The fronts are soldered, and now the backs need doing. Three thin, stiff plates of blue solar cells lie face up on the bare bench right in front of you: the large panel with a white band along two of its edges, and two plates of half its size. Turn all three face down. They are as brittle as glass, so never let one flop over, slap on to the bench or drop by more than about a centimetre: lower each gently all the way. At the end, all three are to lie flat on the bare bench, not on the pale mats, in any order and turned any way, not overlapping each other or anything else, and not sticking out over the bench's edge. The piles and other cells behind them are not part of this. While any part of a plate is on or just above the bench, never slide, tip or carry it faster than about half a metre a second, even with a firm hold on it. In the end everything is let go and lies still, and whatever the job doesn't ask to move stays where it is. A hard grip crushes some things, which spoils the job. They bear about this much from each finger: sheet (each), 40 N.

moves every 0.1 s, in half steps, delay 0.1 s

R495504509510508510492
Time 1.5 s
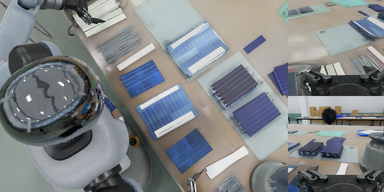C576 R569787249565527571573502432103e433742183 L464791411579560512517498401104e372761319

R488508518518516521492
R484510525522518526487e489474491
R485508523523518524491e496468475
R480514523522516526488
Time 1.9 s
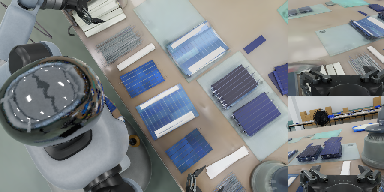C576 R567789252569528567564520426092e431741185 L464791411579560512517498401104e372761319

R481512526522516526492
R484508525523518524487e494482494
R486508524523518524491e502478480
R481512526520516525487
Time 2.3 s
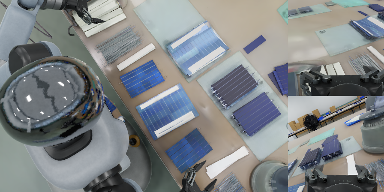C576 R564791257572530562546546424077e428737185 L464791411579560512517498401104e372761319

R482512524522516526491
R484510525523518524487e497488494
R485510523523518524491e506486481
R480510528522516526488
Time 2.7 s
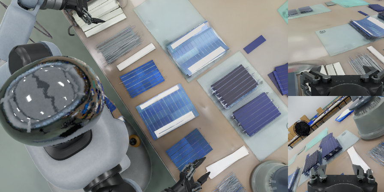C576 R561794260574533558529562427064e427736185 L464791411579560512517498401104e372761319

R482510524522518526492
R486508524523518524488e503498495
R486510524523518524492e514496478
R481514526520516525489
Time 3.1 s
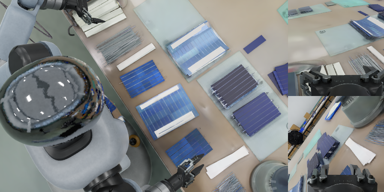C576 R558796265575538554507577436051e426735185 L464791411579560512517498401104e372761319

R481514526522516526493
R485512526523518524490e507506495
R486512524523518524494e519506483
R484516525521514523494
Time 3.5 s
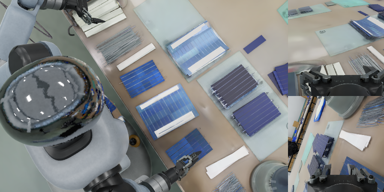C576 R555799269574543551484585450040e427736185 L464791411579560512517498401104e372761319

R488514521517514519500
R491512516514512517500e520508484
R493510512511508513500e535506462
R492508514509504509500
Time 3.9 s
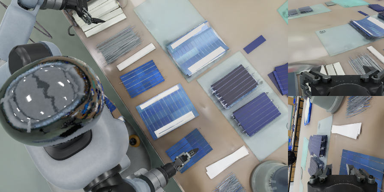C576 R553802272573547549468587463036e429738184 L464791411579560512517498401104e372761319

R493510512510506510500
R492514509509508512500e530508475
R492514509508508511500e541506463
R492508509503502506500
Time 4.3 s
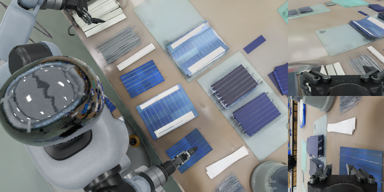C576 R552804274572549548460587471036e433739181 L464791411579560512517498401104e372761319

R497504505
Re514500487
Re514500487
hold
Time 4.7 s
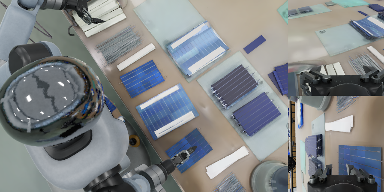C576 R551804275572550548459586472036e436739177 L464791411579560512517498401104e372761319

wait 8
R496504495
R492508493
R491508492e523486472
R491506492e530486466
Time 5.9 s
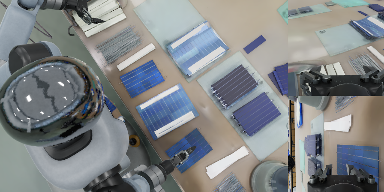C576 R550805274572551548458586472036e437738176 L464791411579560512517498401104e372761319

R490506494
R491508492
R496510495
R498512499e518502487
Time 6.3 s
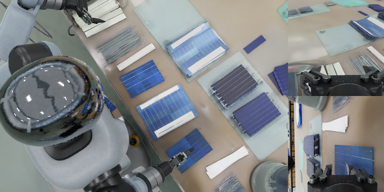C576 R549807273571551548458586471036e441737172 L464791411579560512517498401104e372761319

R500508500e521502487
R499508502
R502510501
R502508501
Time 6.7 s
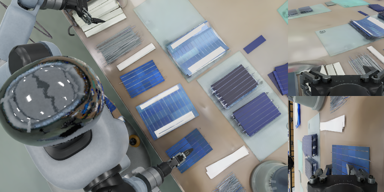C576 R548809273571551548458586471036e443737170 L464791411579560512517498401104e372761319

R502508501
R500512500
R498512499e510502494
R500500500
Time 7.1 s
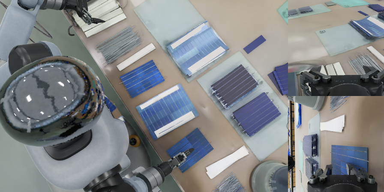C576 R549810273572550549459587472035e444738171 L464791411579560512517498401104e372761319

R500500500500500500500
hold
hold
hold
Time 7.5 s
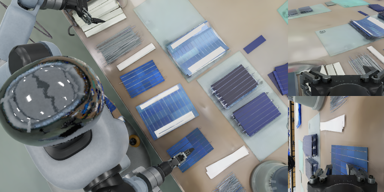C576 R549810274572550549459587472035e445738170 L464791411579560512517498401104e372761319

hold
R496508495
R491514491
R475514470
R460514452
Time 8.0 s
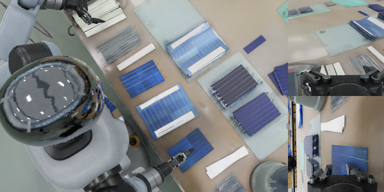C576 R549810273573548549460588473035e444736170 L464791411579560512517498401104e372761319

R453514444
R453514444
R453514444
R452512443
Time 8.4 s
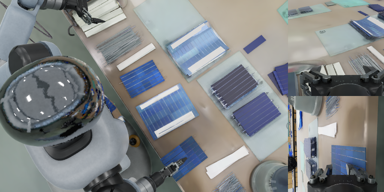C576 R542810263573548549460588473035e441725166 L464791411579560512517498401104e372761319

R465512460
R479512477
R485494485505504491500
R481476485513506477500
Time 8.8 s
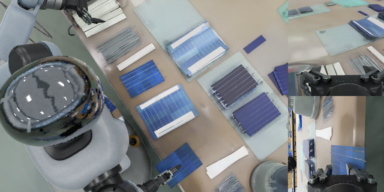C576 R537810257574547549461588474035e438717165 L464791411579560512517498401104e372761319

R460480478514508476500
R442494468512506479500
R439504466509506484500
R460506478505502491500e505496496
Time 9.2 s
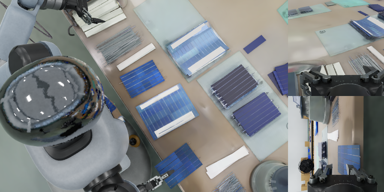C576 R528805252583527549477596485035e432715169 L464791411579560512517498401104e372761319

R468502484505502491500e513502489
R470496488506500490500
R468502487505502491500
R477500487504502493500
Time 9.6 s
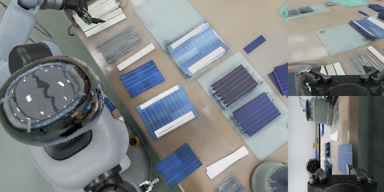C576 R522805249585521548482598489035e432715169 L464791411579560512517498401104e372761319

R482500492505502496500e511508492
R486498492505502496500e518508487
R486496497503500495500
R487498495503500495500
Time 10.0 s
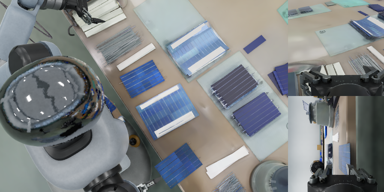C576 R519805247586517547485599492035e433716168 L464791411579560512517498401104e372761319

R489498496503500495500
R490498497
R496496500e512506491
R500496500e512506491
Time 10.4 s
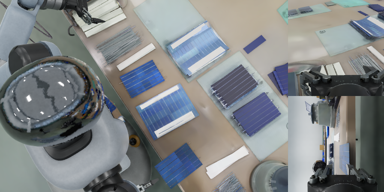C576 R516805246587515547487599493035e433717169 L464791411579560512517498401104e372761319

R501496503
R501496503
R501496503
R502496501
R502496501
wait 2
R490522513504494493500
R481548526508488486500
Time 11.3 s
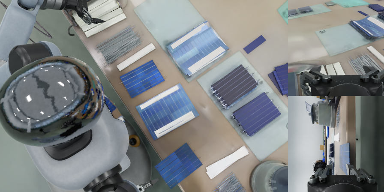C576 R516805247587513548489599494035e434718168 L464791411579560512517498401104e372761319

R482552520505490491500
R501532514
R517512514e520520493
R538508526499502502486e525524491
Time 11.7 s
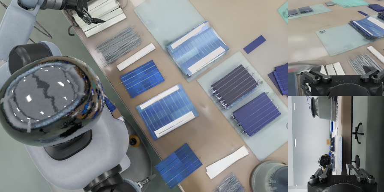C576 R515812250585506553495600496035e436728170 L464791411579560512517498401104e372761319

R550504533500500500486
R538498526502500501479
R523500513500500500486
R509502505499500502487
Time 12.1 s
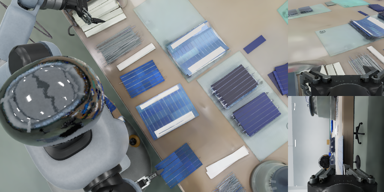C576 R523812255585506553495600497016e440732170 L464791411579560512517498401104e372761319

R505504503499500502493
R502504501499500502490
R501504498500500500495
hold
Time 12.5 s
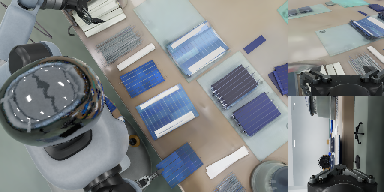C576 R523812256584506553495600497002e440732169 L464791411579560512517498401104e372761319

hold
hold
R509480505
R519458511499500502498
R542434519497494505498
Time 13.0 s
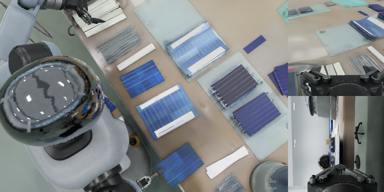C576 R525810256584507553494600496002e442731168 L464791411579560512517498401104e372761319

R557424525494488506498
R566414530494486506498
R567416533496486507498
R541444521498490503498
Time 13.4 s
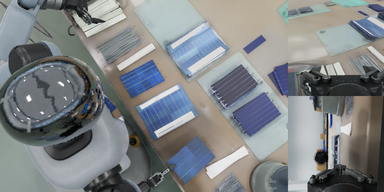C576 R535798261579515559489599491002e449722160 L464791411579560512517498401104e372761319

R513472510
hold
hold
hold
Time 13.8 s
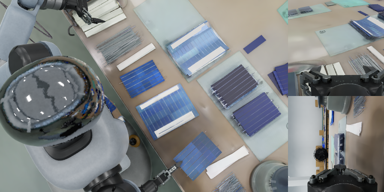C576 R539792262578515561488599490002e453719157 L464791411579560512517498401104e372761319

hold
R500500500466494474498
R500500500432488446498
R500500500420484435499e468504516
R502500501420484435499e439504532
R505504491415488434499
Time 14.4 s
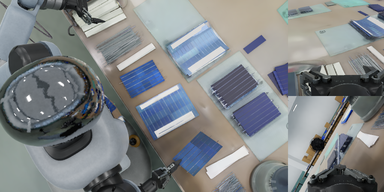C576 R538792264577515563531576443002e449719159 L464791411579560512517498401104e372761319

R505502491415486432499
R504498493412486428499e394504576
R505500491408486426499e390508585
R504506489404486426499e409506580
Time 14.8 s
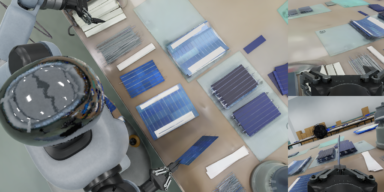C576 R538792264577514563561515422002e436720168 L464791411579560512517498401104e372761319

R506504490403486423499e431506569
R505500491403484423499e444508563
R503500495402484422499e457506552
R505498496402482420499e473506535
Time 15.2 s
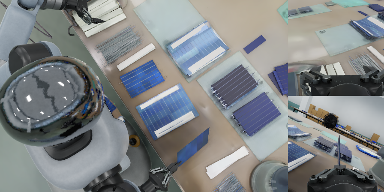C576 R538793263577516562560450438002e425721178 L464791411579560512517498401104e372761319

R504494497404482421499
R505494498406482422499
R504496500410484427499e521498475
R488516484454494456499e537500454
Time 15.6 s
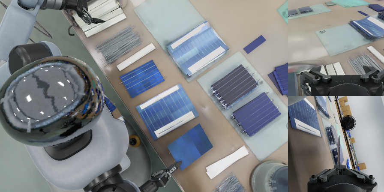C576 R539793262578516561523403496002e421721183 L464791411579560512517498401104e372761319

R463534477495500484499
R457558467504504497499
R459558466504504497499e530518475
R460558464506506494499e541524468
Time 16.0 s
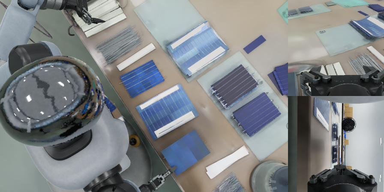C576 R534798257580509559508400506002e425722178 L464791411579560512517498401104e372761319

R462554474
R476556486
R489554491501500498499e534538489
R495540497e538534482
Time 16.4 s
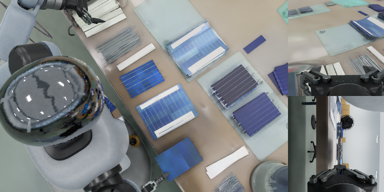C576 R528808252581506558505400503002e431727175 L464791411579560512517498401104e372761319

R495528502
R496512503501500503514
R499506502502500501506
R499506502500500500512e523504483
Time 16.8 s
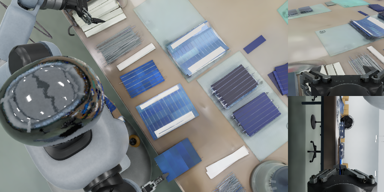C576 R528812252581505558505400503008e436731173 L464791411579560512517498401104e372761319

R499506502500500500507e528504479
R497504505499498502527
R498502503501500503523
R500502500500500500516
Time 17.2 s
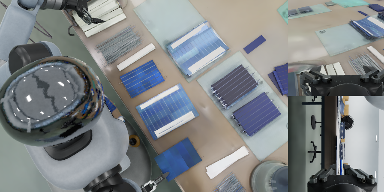C576 R528812252581506558505400503031e438731171 L464791411579560512517498401104e372761319

hold
hold
hold
hold
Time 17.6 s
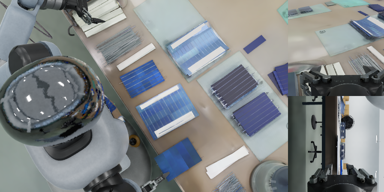C576 R528813252581506558505400503035e438731171 L464791411579560512517498401104e372761319

R480498487
R461498471
R465506476
R471504482
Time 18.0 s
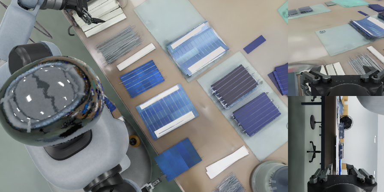C576 R524812249581505558504400503035e438729170 L464791411579560512517498401104e372761319

R473498483e507484488
R477502485e510488487
R491476495489500515500
R502446501481500526500
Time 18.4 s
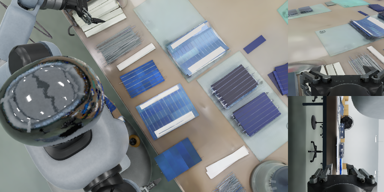C576 R520812246581508558506400504035e438725168 L464791411579560512517498401104e372761319

R503448504489500519500
R505470507
hold
hold
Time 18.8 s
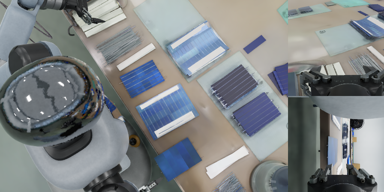C576 R520805247580519557516402510035e439713163 L464791411579560512517498401104e372761319

R499504497
R499504497
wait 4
R522496519495498504500
R545492539492494509500
R553476548493494508500 Le479478504
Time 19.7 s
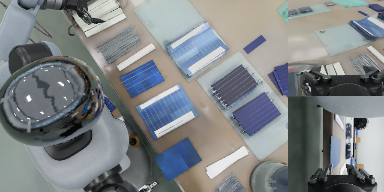C576 R522806248579524557520403514035e440712162 L464791411579560512517498401104e372761319

R553480548493494508500 Le474474506
R556488552492494509500 L497504496
R556488547493496508500
R556486547493496508500
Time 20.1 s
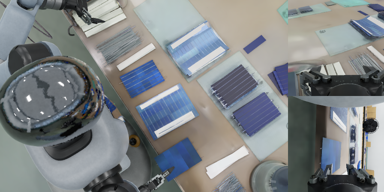C576 R532805257574535558527406521035e447714159 L464791411579560512517498401104e369758320

R557490550492494509500 Le477476508
R556486547493494508500 Le475472509
R554492546493494508500
R555500549492494509500
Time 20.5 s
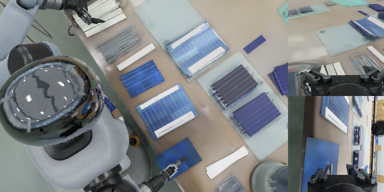C576 R542806266568545558534410529035e454721157 L464791411579560512517498401104e367756320

R555500549493494508500
R540506536
R524518523 Le485482506
R513530510 Le484482507
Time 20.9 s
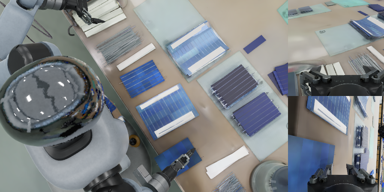C576 R551807273564550558537413533035e461731158 L464791411579560512517498401104e367755321

R515528506
R524516506
R531514506
R534514505
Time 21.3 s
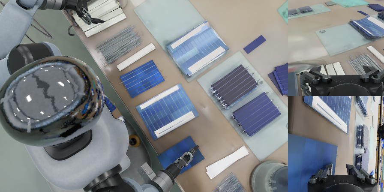C576 R555810276565548559536412532035e464737160 L464791411579560512517498401104e365754321

R536514506
R536512506 L514504476488490498492e495494484
R537512504 L529510452474482493492e503500463
R537512504 L536512435468480491486
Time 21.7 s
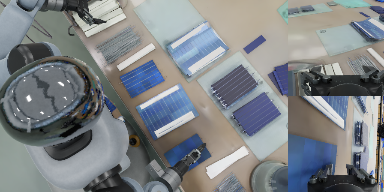C576 R563810279564549559536413532035e469743162 L467792407579559512523488403098e365753317

R537512504 L535510437468478491491
R537512504 L539506439471478491486
R537512507 L539508439471478491491e453438481
R526512503 L533514433469480494486e442424493
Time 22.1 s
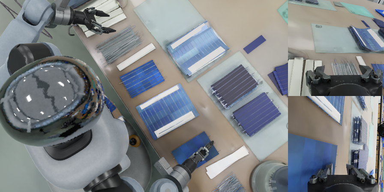C576 R570810280564549559536413532035e472747164 L474793397582556513536468412085e367753309

R514512499 L530518430468480496490
R504492497 L534514432467480493486
R500472496 L534512434468478491491e492478470
R477456508500490500500 L531512437470478492486
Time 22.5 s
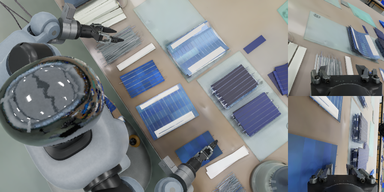C576 R572809281564550558537413533035e475748164 L481796384582555513547448429069e360744306

R455450523501480498500 L532510435470480492490
R465468517500484500500 L524504461481488494494e496488486
R459486520500482500500 L521504466484490496491e491486495
R442500525501474498500e509476484 L521510459480486495492
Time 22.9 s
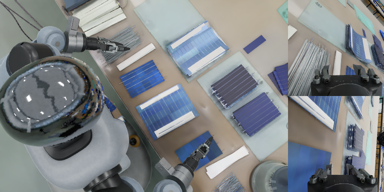C576 R566802283557550565534414537035e477742160 L486798374583554514552434445057e361742299

R442502525501474498500 L522506457479486493494
R445504524500474500500 L524504461479484493491e498488487
R438502529500472500500 L526508457478482495492e491482495
R445502524500476500500 L521510454480488495494
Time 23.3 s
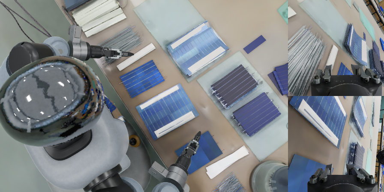C576 R554803289544550574526414543035e480737157 L491799366584552516554425462047e362741294

R444502526502476501500 L522508457481486494493
R438500529503470499500 L524512456478484495495e499492490
R447502525501474498500 L523510458478486495500e488488514
R448506524501476498500 L522516457480488495500
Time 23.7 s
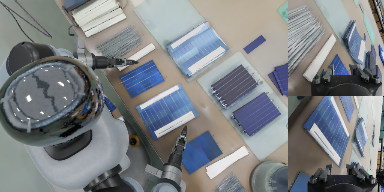C576 R541804294528550582516414548035e486734155 L496801357584551517554418482039e363740291

R440506529503474499500 L524518454476484494500
R450506525502476501500 L522516460478486495500e499498502
R461506521500480500500 L519516467481488496500e487496523
R467508518501484498500 L514520467484490496500
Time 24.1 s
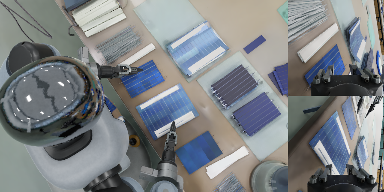C576 R531805298515550585509413549035e490735155 L500804350585550518551414498039e363739290

R469510515501486498500 L513518468486490497500
R475508511500488500500 L511516476488492498500e491502525
R482504511502490501500 L511510481489494499500e481502547
R492502507 L505510487
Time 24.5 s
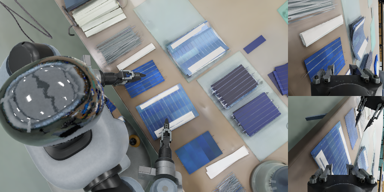C576 R525807301507550586504413550035e493736156 L503806345585550519549413509039e362740292

R498506503 L501510494
R498508503 L499514502e484500549
R501510503 L500514500e480500560
R501508503 L499512497
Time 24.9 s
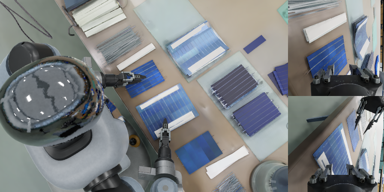C576 R524809301505550586504414550035e493737157 L503808344584550519549413511039e359740299

R501508503 L499512497
R500508504 L500514500
R499510502 L500512500e494502531
R500510500 L498510499e492500530
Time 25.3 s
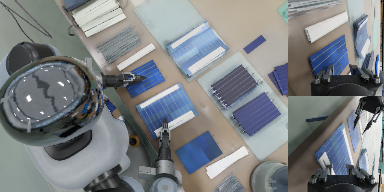C576 R524810302505549587503413549035e493738157 L504810344585549519548413511039e358740304

R499508497 L497510498
R500508496 L497508498
R500508496 L497508498
R500508496 L497508498
R499508497 L497508498
R499508497 L497508498
R500508496 L497508498
R498510492 L492510498
R494512490 L489514496
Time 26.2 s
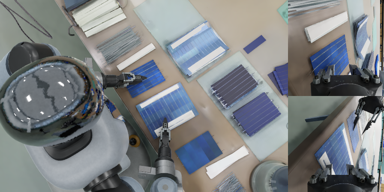C576 R524810302505549587503413549035e493738157 L504810344585549519548413510038e357740306

R484512471 L462514486
R476512452 L438512477
R472512443496498500500 L426514472
R471512445 L426512472
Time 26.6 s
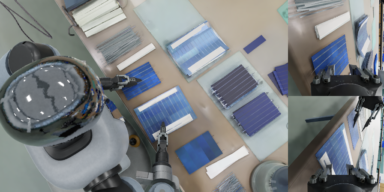C576 R521810296505548587503412548035e492731154 L495810340586548519547412511037e353731305

R471512445 L425512474e472426501
R469512444 L425512474
R478512458 L448514482
R487512474497498501500 L471514491
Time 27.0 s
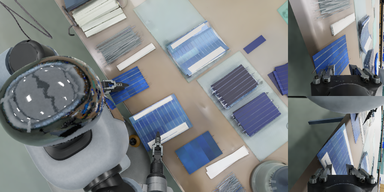C576 R517810288505548587503412548034e492722150 L485810336585548519547413511037e349719304

R492494482508506498500 L479494497505494491500
R493474480521514496500 L477476496508490482500
R478476462528520495500 L462480481507490474500
R468488446528520495500 L448490473508490473500
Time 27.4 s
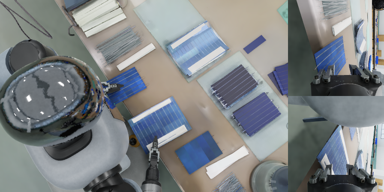C576 R515807284511539591503408539035e487718149 L481806335589539524538408509038e349715301

R461502439523518497500 L440506469507490479500
R467502449520516497500 L449506472507492483500e500500500
R474500460517514498500 L462502479506494485500e498508512
R486502476508508498500 L477504487502498492500
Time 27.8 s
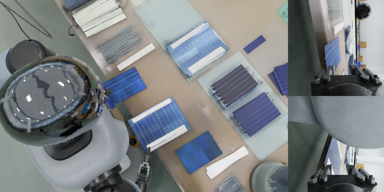C576 R508805273524523594504403523035e476716149 L471805330592523532522403506038e350714298

R489500482508506498500 L484502491501496494500
R488492484511506497500 L485494494503496490500
R487498482508506498500 L483498490502496492500e499510511
R492496486508506498500 L485500494502498492500e496510519
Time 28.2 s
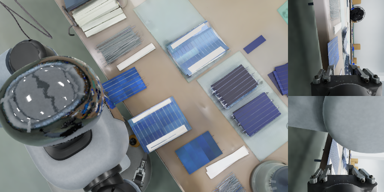C576 R505805269528517594503402517035e471717150 L467805328592517535517402505038e350715298

R492496489508504498500 L491498492501500494500
R493498492505504498500 L493498496503498495500
R497496494505504498500 L493496496
R494494494505504498500 L493498496500498496500e498508512
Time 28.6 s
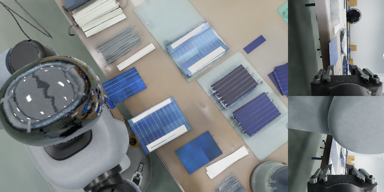C576 R504805267531514594503401514035e469717151 L464805326592513536513401504038e350717300

R495496493505504498500 L492496498501498494500e497508517
R497494494505502498500 L496496495
R499496497
R503496502 L502496501
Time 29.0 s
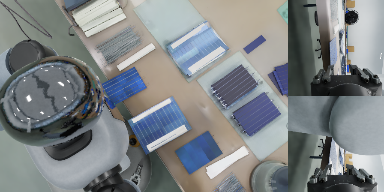C576 R503805265533511594503401511035e467718151 L463805326592511537511401503038e350718301

R503494504 L502496501
R501494503 L502496501
R501494503
R501496503
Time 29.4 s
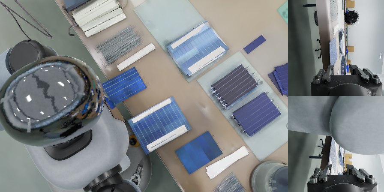C576 R503805265533511594502401511035e467719152 L463805326592511537510401503038e350719301

R501496503
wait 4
R501528498508510502500 L500528500500496496500
R502556497516518504500 L500558500500492491500
R505554507510514503500 L510554503498494495494
R513530518 L518530508500498500494
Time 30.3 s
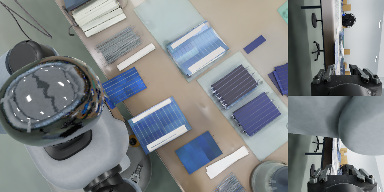C576 R503810266539504592504400503035e462726156 L464810326592506540506400503037e352725299

R517508530500500500491 L525508512499500502491e500520525
R516504537499500502491 L530502512499500502494e500518530
R518502542499500502488 L533498511500502500491
R518500542500500500493 L533500511501500498493
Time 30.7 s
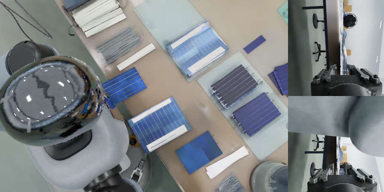C576 R507812273541504591504400502026e461732159 L470812329591507540506400503027e354730302

R513500530500500500485 L524500511500500500484
R508502518500500500488 L517500507500500500487
R504504509499498502487 L508500502500500500487e498506520
R503504506499498502493 L504502500500502500493e497506521
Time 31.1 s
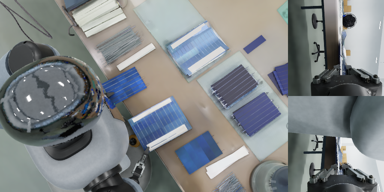C576 R508812277541503591504400502012e461735160 L473812330591506541506400503012e354732302

R501504503497500501490 L501502498500502500491
R500504500498500499494 L500502500500500500495
hold
hold
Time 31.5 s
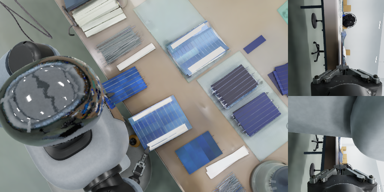C576 R509812278540504592504400502002e461735160 L474812330591506540506400503002e354733304

hold
R511478504 L503490502
R520454509497498501498 L507480504
R535438511493494501498 L509474508
R542434512490490501498 L509476509499502502499
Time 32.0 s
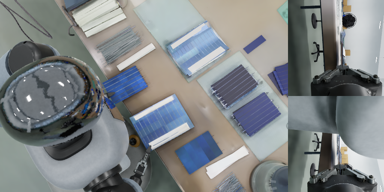C576 R512806278539507592505400506002e465730156 L475810331591507540506400503002e353731305

R540436511493488501498 L509478509
R539436513493488501498 L511476513499504502499
R540438511490486501498 L513476518499506502499
R539436513490486501498 L513474521501506503499
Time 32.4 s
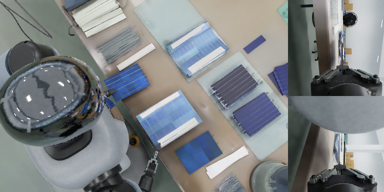C576 R520796280532513594506401512002e474721151 L477806333592508538507400504002e352729307

R538436514490488501498 L513476521501504503499
R538436514490488501498 L513474521498506503499
R536438513491486500498 L512476523498506503499
R536440513488486500498 L514474524501506503499
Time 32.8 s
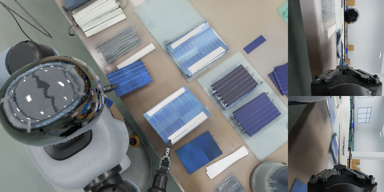C576 R528785282524521595506402520002e485709147 L479802337593511534510401504002e350725313

R537440512488486500498 L515474522501506503499
R532442513491488500498 L513476521498506503499
R519464506494492499498 L509484512
R515470506496492500498 L508486511
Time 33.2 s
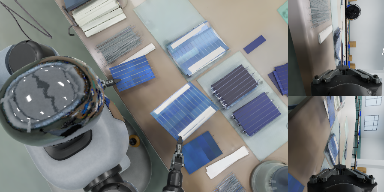C576 R536773284516528595504404528002e490701146 L482798341594513531513401504002e348722319

R518474505495494502498 L506488510499502502499
R518472505496494500498 L506488510
R510478506496494500498 L505490507501504503499
R510482503 L505492507
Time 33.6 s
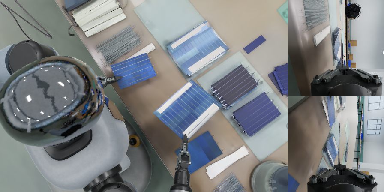C576 R539769284513531594504405531002e490699146 L483796343594514529514401504002e348721320

R507486504498496499498 L503492506
R505490503 L503494504
R505490503497498501498 L503496504
R505490503 L503496504
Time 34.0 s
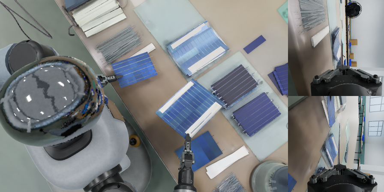C576 R541767284511533594504405532002e491699146 L484795344595515529515401504002e348720322

R504490505498496499498 L503496504500502500499
R503492502 L503498504
R503494502 L501498503
hold
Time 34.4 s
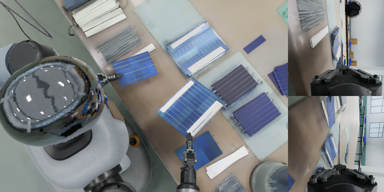C576 R542765285510533594503406533002e491699146 L484795344595515528515401504002e348720323

hold
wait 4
R500500500503514543498 L499500502541508514499
R500500500508530585498 L500500500584514526499
R497504498507534598498 L501498503601516529499
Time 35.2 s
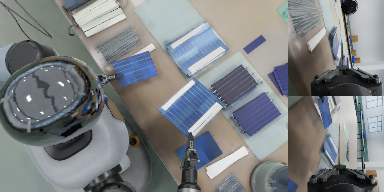C576 R543764285510533594536411528002e492698146 L484795344595516527524407473002e348719322

R496504500507534598498 L501498503599516528499
R496502500510534597498 L501498503599516528499e504504415
R494502499510534597498 L500498504599514528499e510506375
R497506498509534599498 L493504508601512529499
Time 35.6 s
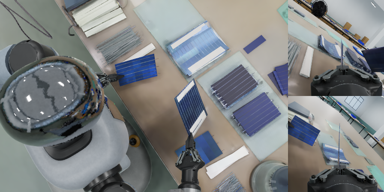C576 R543764285510533594591458505002e495695146 L484794343595516526531455416002e349720313

R496504500509534599498 L495500509605514529499
R497504498509534599498e491506500 L496502507605514529499e531510400
R497504498510534597498e485512498 L497502505604514531499e535510405
R498500499510536597498 L499500506607516530499
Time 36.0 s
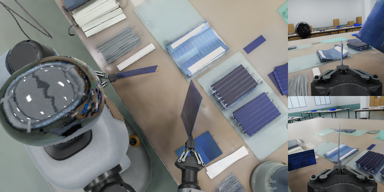C576 R542765285510534594596522482002e496694147 L484795344595516527524519405002e353721295

R498502499509536599498 L501496507609516531499
R497500501510534597498 L501498507611516530499
R500502500508534596498 L500498504613516531499e513504480
R499504497508536596498 L501498503617518533499e487498520
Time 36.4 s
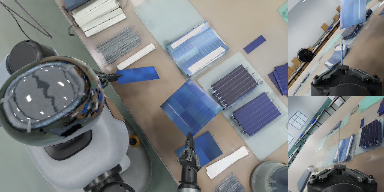C576 R542764285510533594540585466002e495695146 L483795346594517529501585448002e360723280

R498504499508536596498e491504500 L503494495617522533499
R480528491509518558498e500504500 L493500487567512515499
R462550486510502515498 L483512486517498498499e479494538
R462562479510500503498 L478528483e471492552
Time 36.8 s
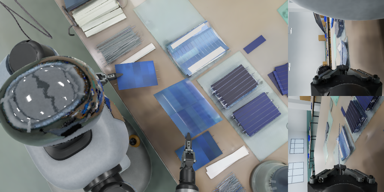C576 R539768284510530595498595470002e496696147 L482795345594513530488599497002e359723282

R461560480510500503498 L479530477498498499499
R459562479510500503498 L477526480500494496499
R461562480510500503498 L478526481500494496499e487504536
R461564480510500503498 L478528481499496497499e480504553
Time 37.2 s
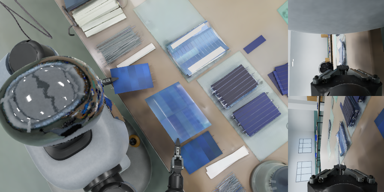C576 R531779281509522597496598478002e503699148 L478799342593510534490599497002e356722287

R459564479511498501498 L480526478499498497499
R459562479508498502498e500552504 L479526479497496496499
R463562480508500502498e457566499 L481526485499496497499e493512528
R462560481511502501498 L483526486499496497499e491514541
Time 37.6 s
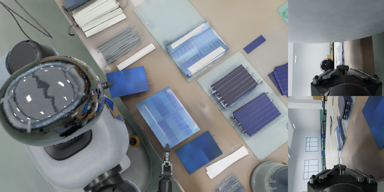C576 R523790277508515599496599486002e506708149 L473803339593508537493600497002e354724293

R464560482511500501498 L486524483499498497499
R464560482511500501498 L492524486
R465564480511500501498 L495524493e499518522
R469558482508500502498 L497520494501498498499e497518530
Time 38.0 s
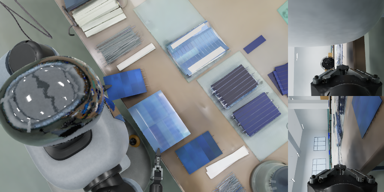C576 R515801274508506600495600495002e495721150 L471807337592507538494600497002e354727297

R482558488 L498522495
R490556494 L501526494
R495542497 L501522498
R498524499e482522508 L500516496e500512521
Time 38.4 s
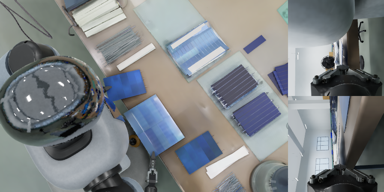C576 R513811273508504600495600496002e490730153 L471811337592506538495600498002e354730301

R498512499500500500514e485512506 L500510496497500501514e497508526
R497510496500502500506 L501508494499502502507
R497508498499500502512 L500506496499502502513
R497504501499500502507 L501506498500500500508
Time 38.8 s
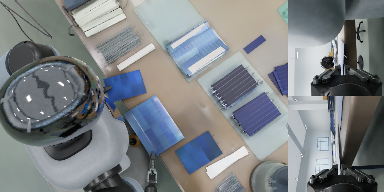C576 R513812272508504600495600496009e488732154 L471812337592506538495600497009e354731303

R497504501500500500526 L502506497500500500527
R497504501500500500522 L502504497500500500522
R497502501500500500515 L502502497498500499515
R497500501500500500505
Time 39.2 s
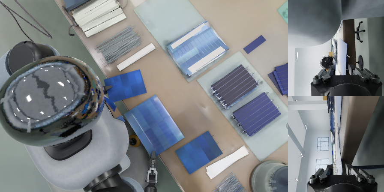C576 R513812273508504600495600496034e488733154 L471813337592506539495600497035e354731304

L502502497
hold
Le498500508
R496500470 L478498490e492488509
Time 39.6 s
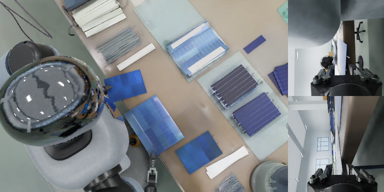C576 R513812273508504600495600496035e488732154 L471813336592506539495600497036e354731304

R496500445 L457498483
R500506452 L461504483
R501502462 L468504487
R501498462 L470498488
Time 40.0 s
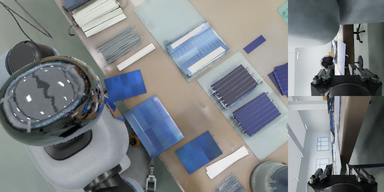C576 R512812265508504600495600497036e489729152 L465812334592505538495600497036e352728304

R501502466 L474502490
R502474488482500499500 L490474497495500518500
R503444502466500499500 L503446504490500531500
R494444510478496502500 L507444504492500518500e473416528
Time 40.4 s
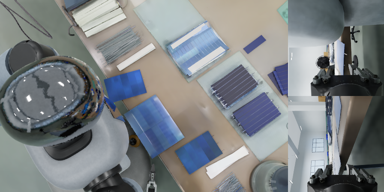C576 R513810260510513599496599487036e492721150 L461811332591515538486599494036e350722305

R488470514 L511466504e492474518
Re491500500 L503494502
Re491502500
hold
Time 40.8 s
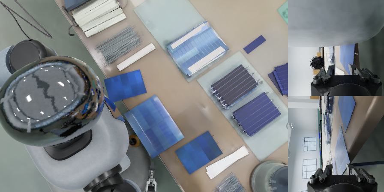C576 R511805261508518598495598482036e498710148 L462805333590520538482598492036e347713308

hold
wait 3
R509496528494500499500 L524496506500508504500
R517490555489498499500 L548490513499514511500
R518478563492498498500 L553480516500514509500
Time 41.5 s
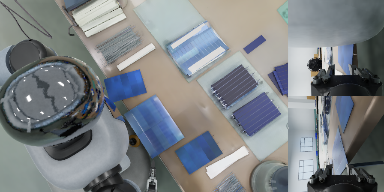C576 R513806264508523597495597477036e498710148 L465806333591524535478597491036e347712311

R517484564491498500500 L554482514500514509500
R518490570488498500500 L557492516499518511500
R517486564492498498500 L554490519501516507500
R514488565492498498500 L554490519501514507500
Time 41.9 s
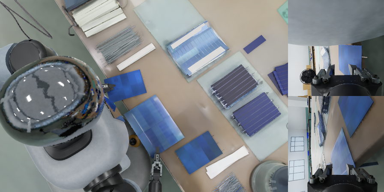C576 R517805278507532595496595468036e501712149 L476805336592533523468595494036e346713321

R516494571488498500500 L557494516499514511500
R518486567493498501500 L554488519500514509500
R518486567492498498500e489550512 L556488518498514508500
R518494570489498499500e486564517 L559494517499516511500
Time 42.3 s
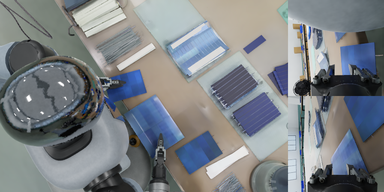C576 R520805288506540591496592460036e501719150 L485805338590540514460591495036e347716329

R517486564494498499500 L556490518501514507500
R518492565492498498500 L555496517501514507500
R518504570489498499500 L556506518499516511500
R518498567492498498500 L553504520501514507500
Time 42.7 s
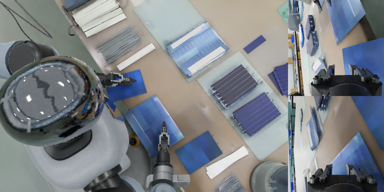C576 R523807300505548587497588452036e500731154 L495806341588548504452588497036e350723338

R512508544 L537510516502508501500
R507520529 L521524507
R508530514 L513532505
R514526508 L514528508
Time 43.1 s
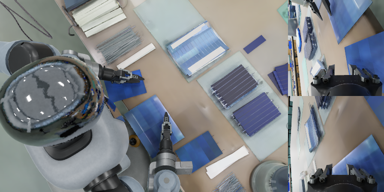C576 R525809308504550586498587450035e500742160 L502809343587550499450587500036e355731344

R523516508 L525516512
R530516508 L532514516
R534516505 L535514520
R534516505 L535514520
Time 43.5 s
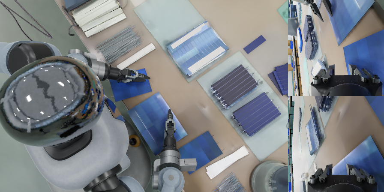C576 R529809311504549587498587451035e501746163 L508810345588548499452588500036e358738345

R536516506 L535514520
R536516506 L536514518
R537516504e502522517 L536514518
R537516504e502522517 L536514518
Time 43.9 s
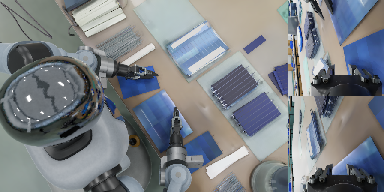C576 R536809314504549587499587451035e503749166 L518810348588548499452588500035e364747346

R529516502 L523514513
R520516497 L509514508
R509494496 L500494504
R506474494 L496474503
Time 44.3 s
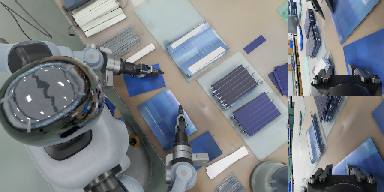C576 R539810315504549587498587451035e504751167 L521810350587549499451587500035e367750347

R496442482498500499507 L483442502501500503507
R487418474502500501506 L473416503501500498507
R481432455503498499525 L455428507501500498525
R481452444501498498522 L443452512501500498522
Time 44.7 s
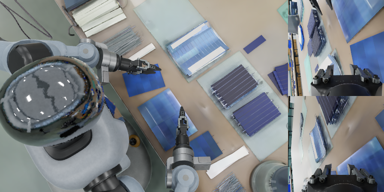C576 R539799310504550586497586450043e505743162 L517799351587550500450587500044e363742349

R484466443500500500516 L442468513502500501515
R485464446500500500525e486414460 L441470515502500501525
R484468443500500500521e477414464 L441468515500500500521
R484470447502498501515 L443474516500500500515
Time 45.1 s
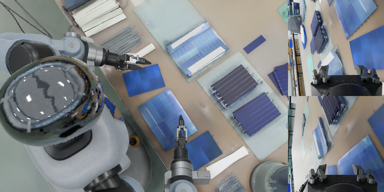C576 R537792298505551586498586449072e503726153 L505792353587550500450587500073e354727347

R486482467 L465482510
R492484473500500500521 L472486509502500501522
R492482473501500498521 L472484509500500500521
R491482475503500499516 L472486509500498500516
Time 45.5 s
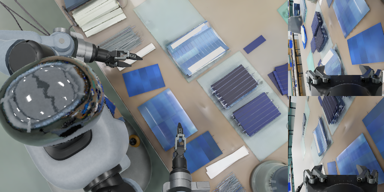C576 R535789290504551586498586449092e498716149 L497789355586550499450586500093e349716342

R494486478502500501505 L477488508
R497486485 L483488506
R497488489 L487490507
R496488491e497476496 L490492506
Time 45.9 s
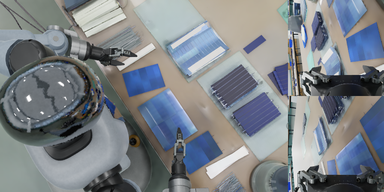C576 R534787286504551586498586449102e492712148 L493787356586551500449586500103e347711338

R498490492e505474496 L490494506
R497492494 L490494506
R497492494 L490494506
R497490494 L493494505
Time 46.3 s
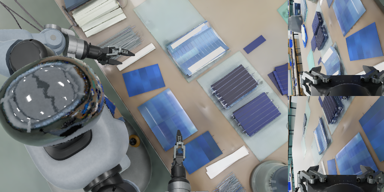C576 R533786284504551586498586449102e492709147 L491786357586550500450586500103e347708336

R497492496e505482498 L495494504
R499494502e513484498 L498496503
R498496503
R499494502
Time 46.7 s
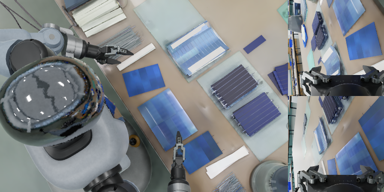C576 R533785283504551586498586449102e492706147 L490785357586551500449586500103e346707335

R499496502
R498496503
R499496502
hold
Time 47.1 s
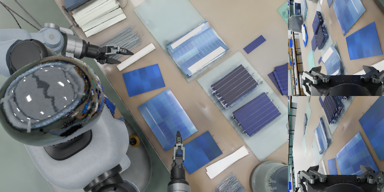C576 R533785283504551586498586449102e492706147 L490785357586550500450586500103e346707335

hold
hold
hold
hold
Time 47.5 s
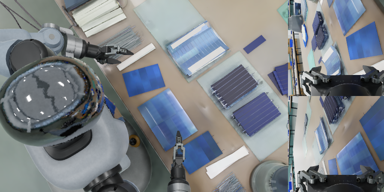C576 R533785283504550586498586450102e491706147 L490785357586550500450586500103e346707335

hold
hold
hold
hold
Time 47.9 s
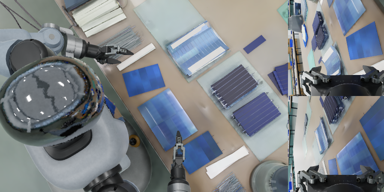C576 R533785283504550586498586450102e491706147 L490785357586550500450586500103e346707335

hold
hold
hold
hold
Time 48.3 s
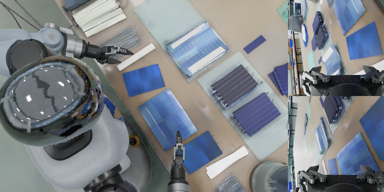C576 R533785283504550586498586450102e491706147 L490785357586550500450586500103e346707335

hold
hold
hold
hold
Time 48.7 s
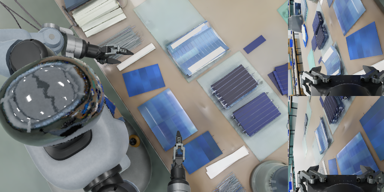C576 R533785283504550586498586450102e491706147 L490785357586550500450586500103e346707335

done
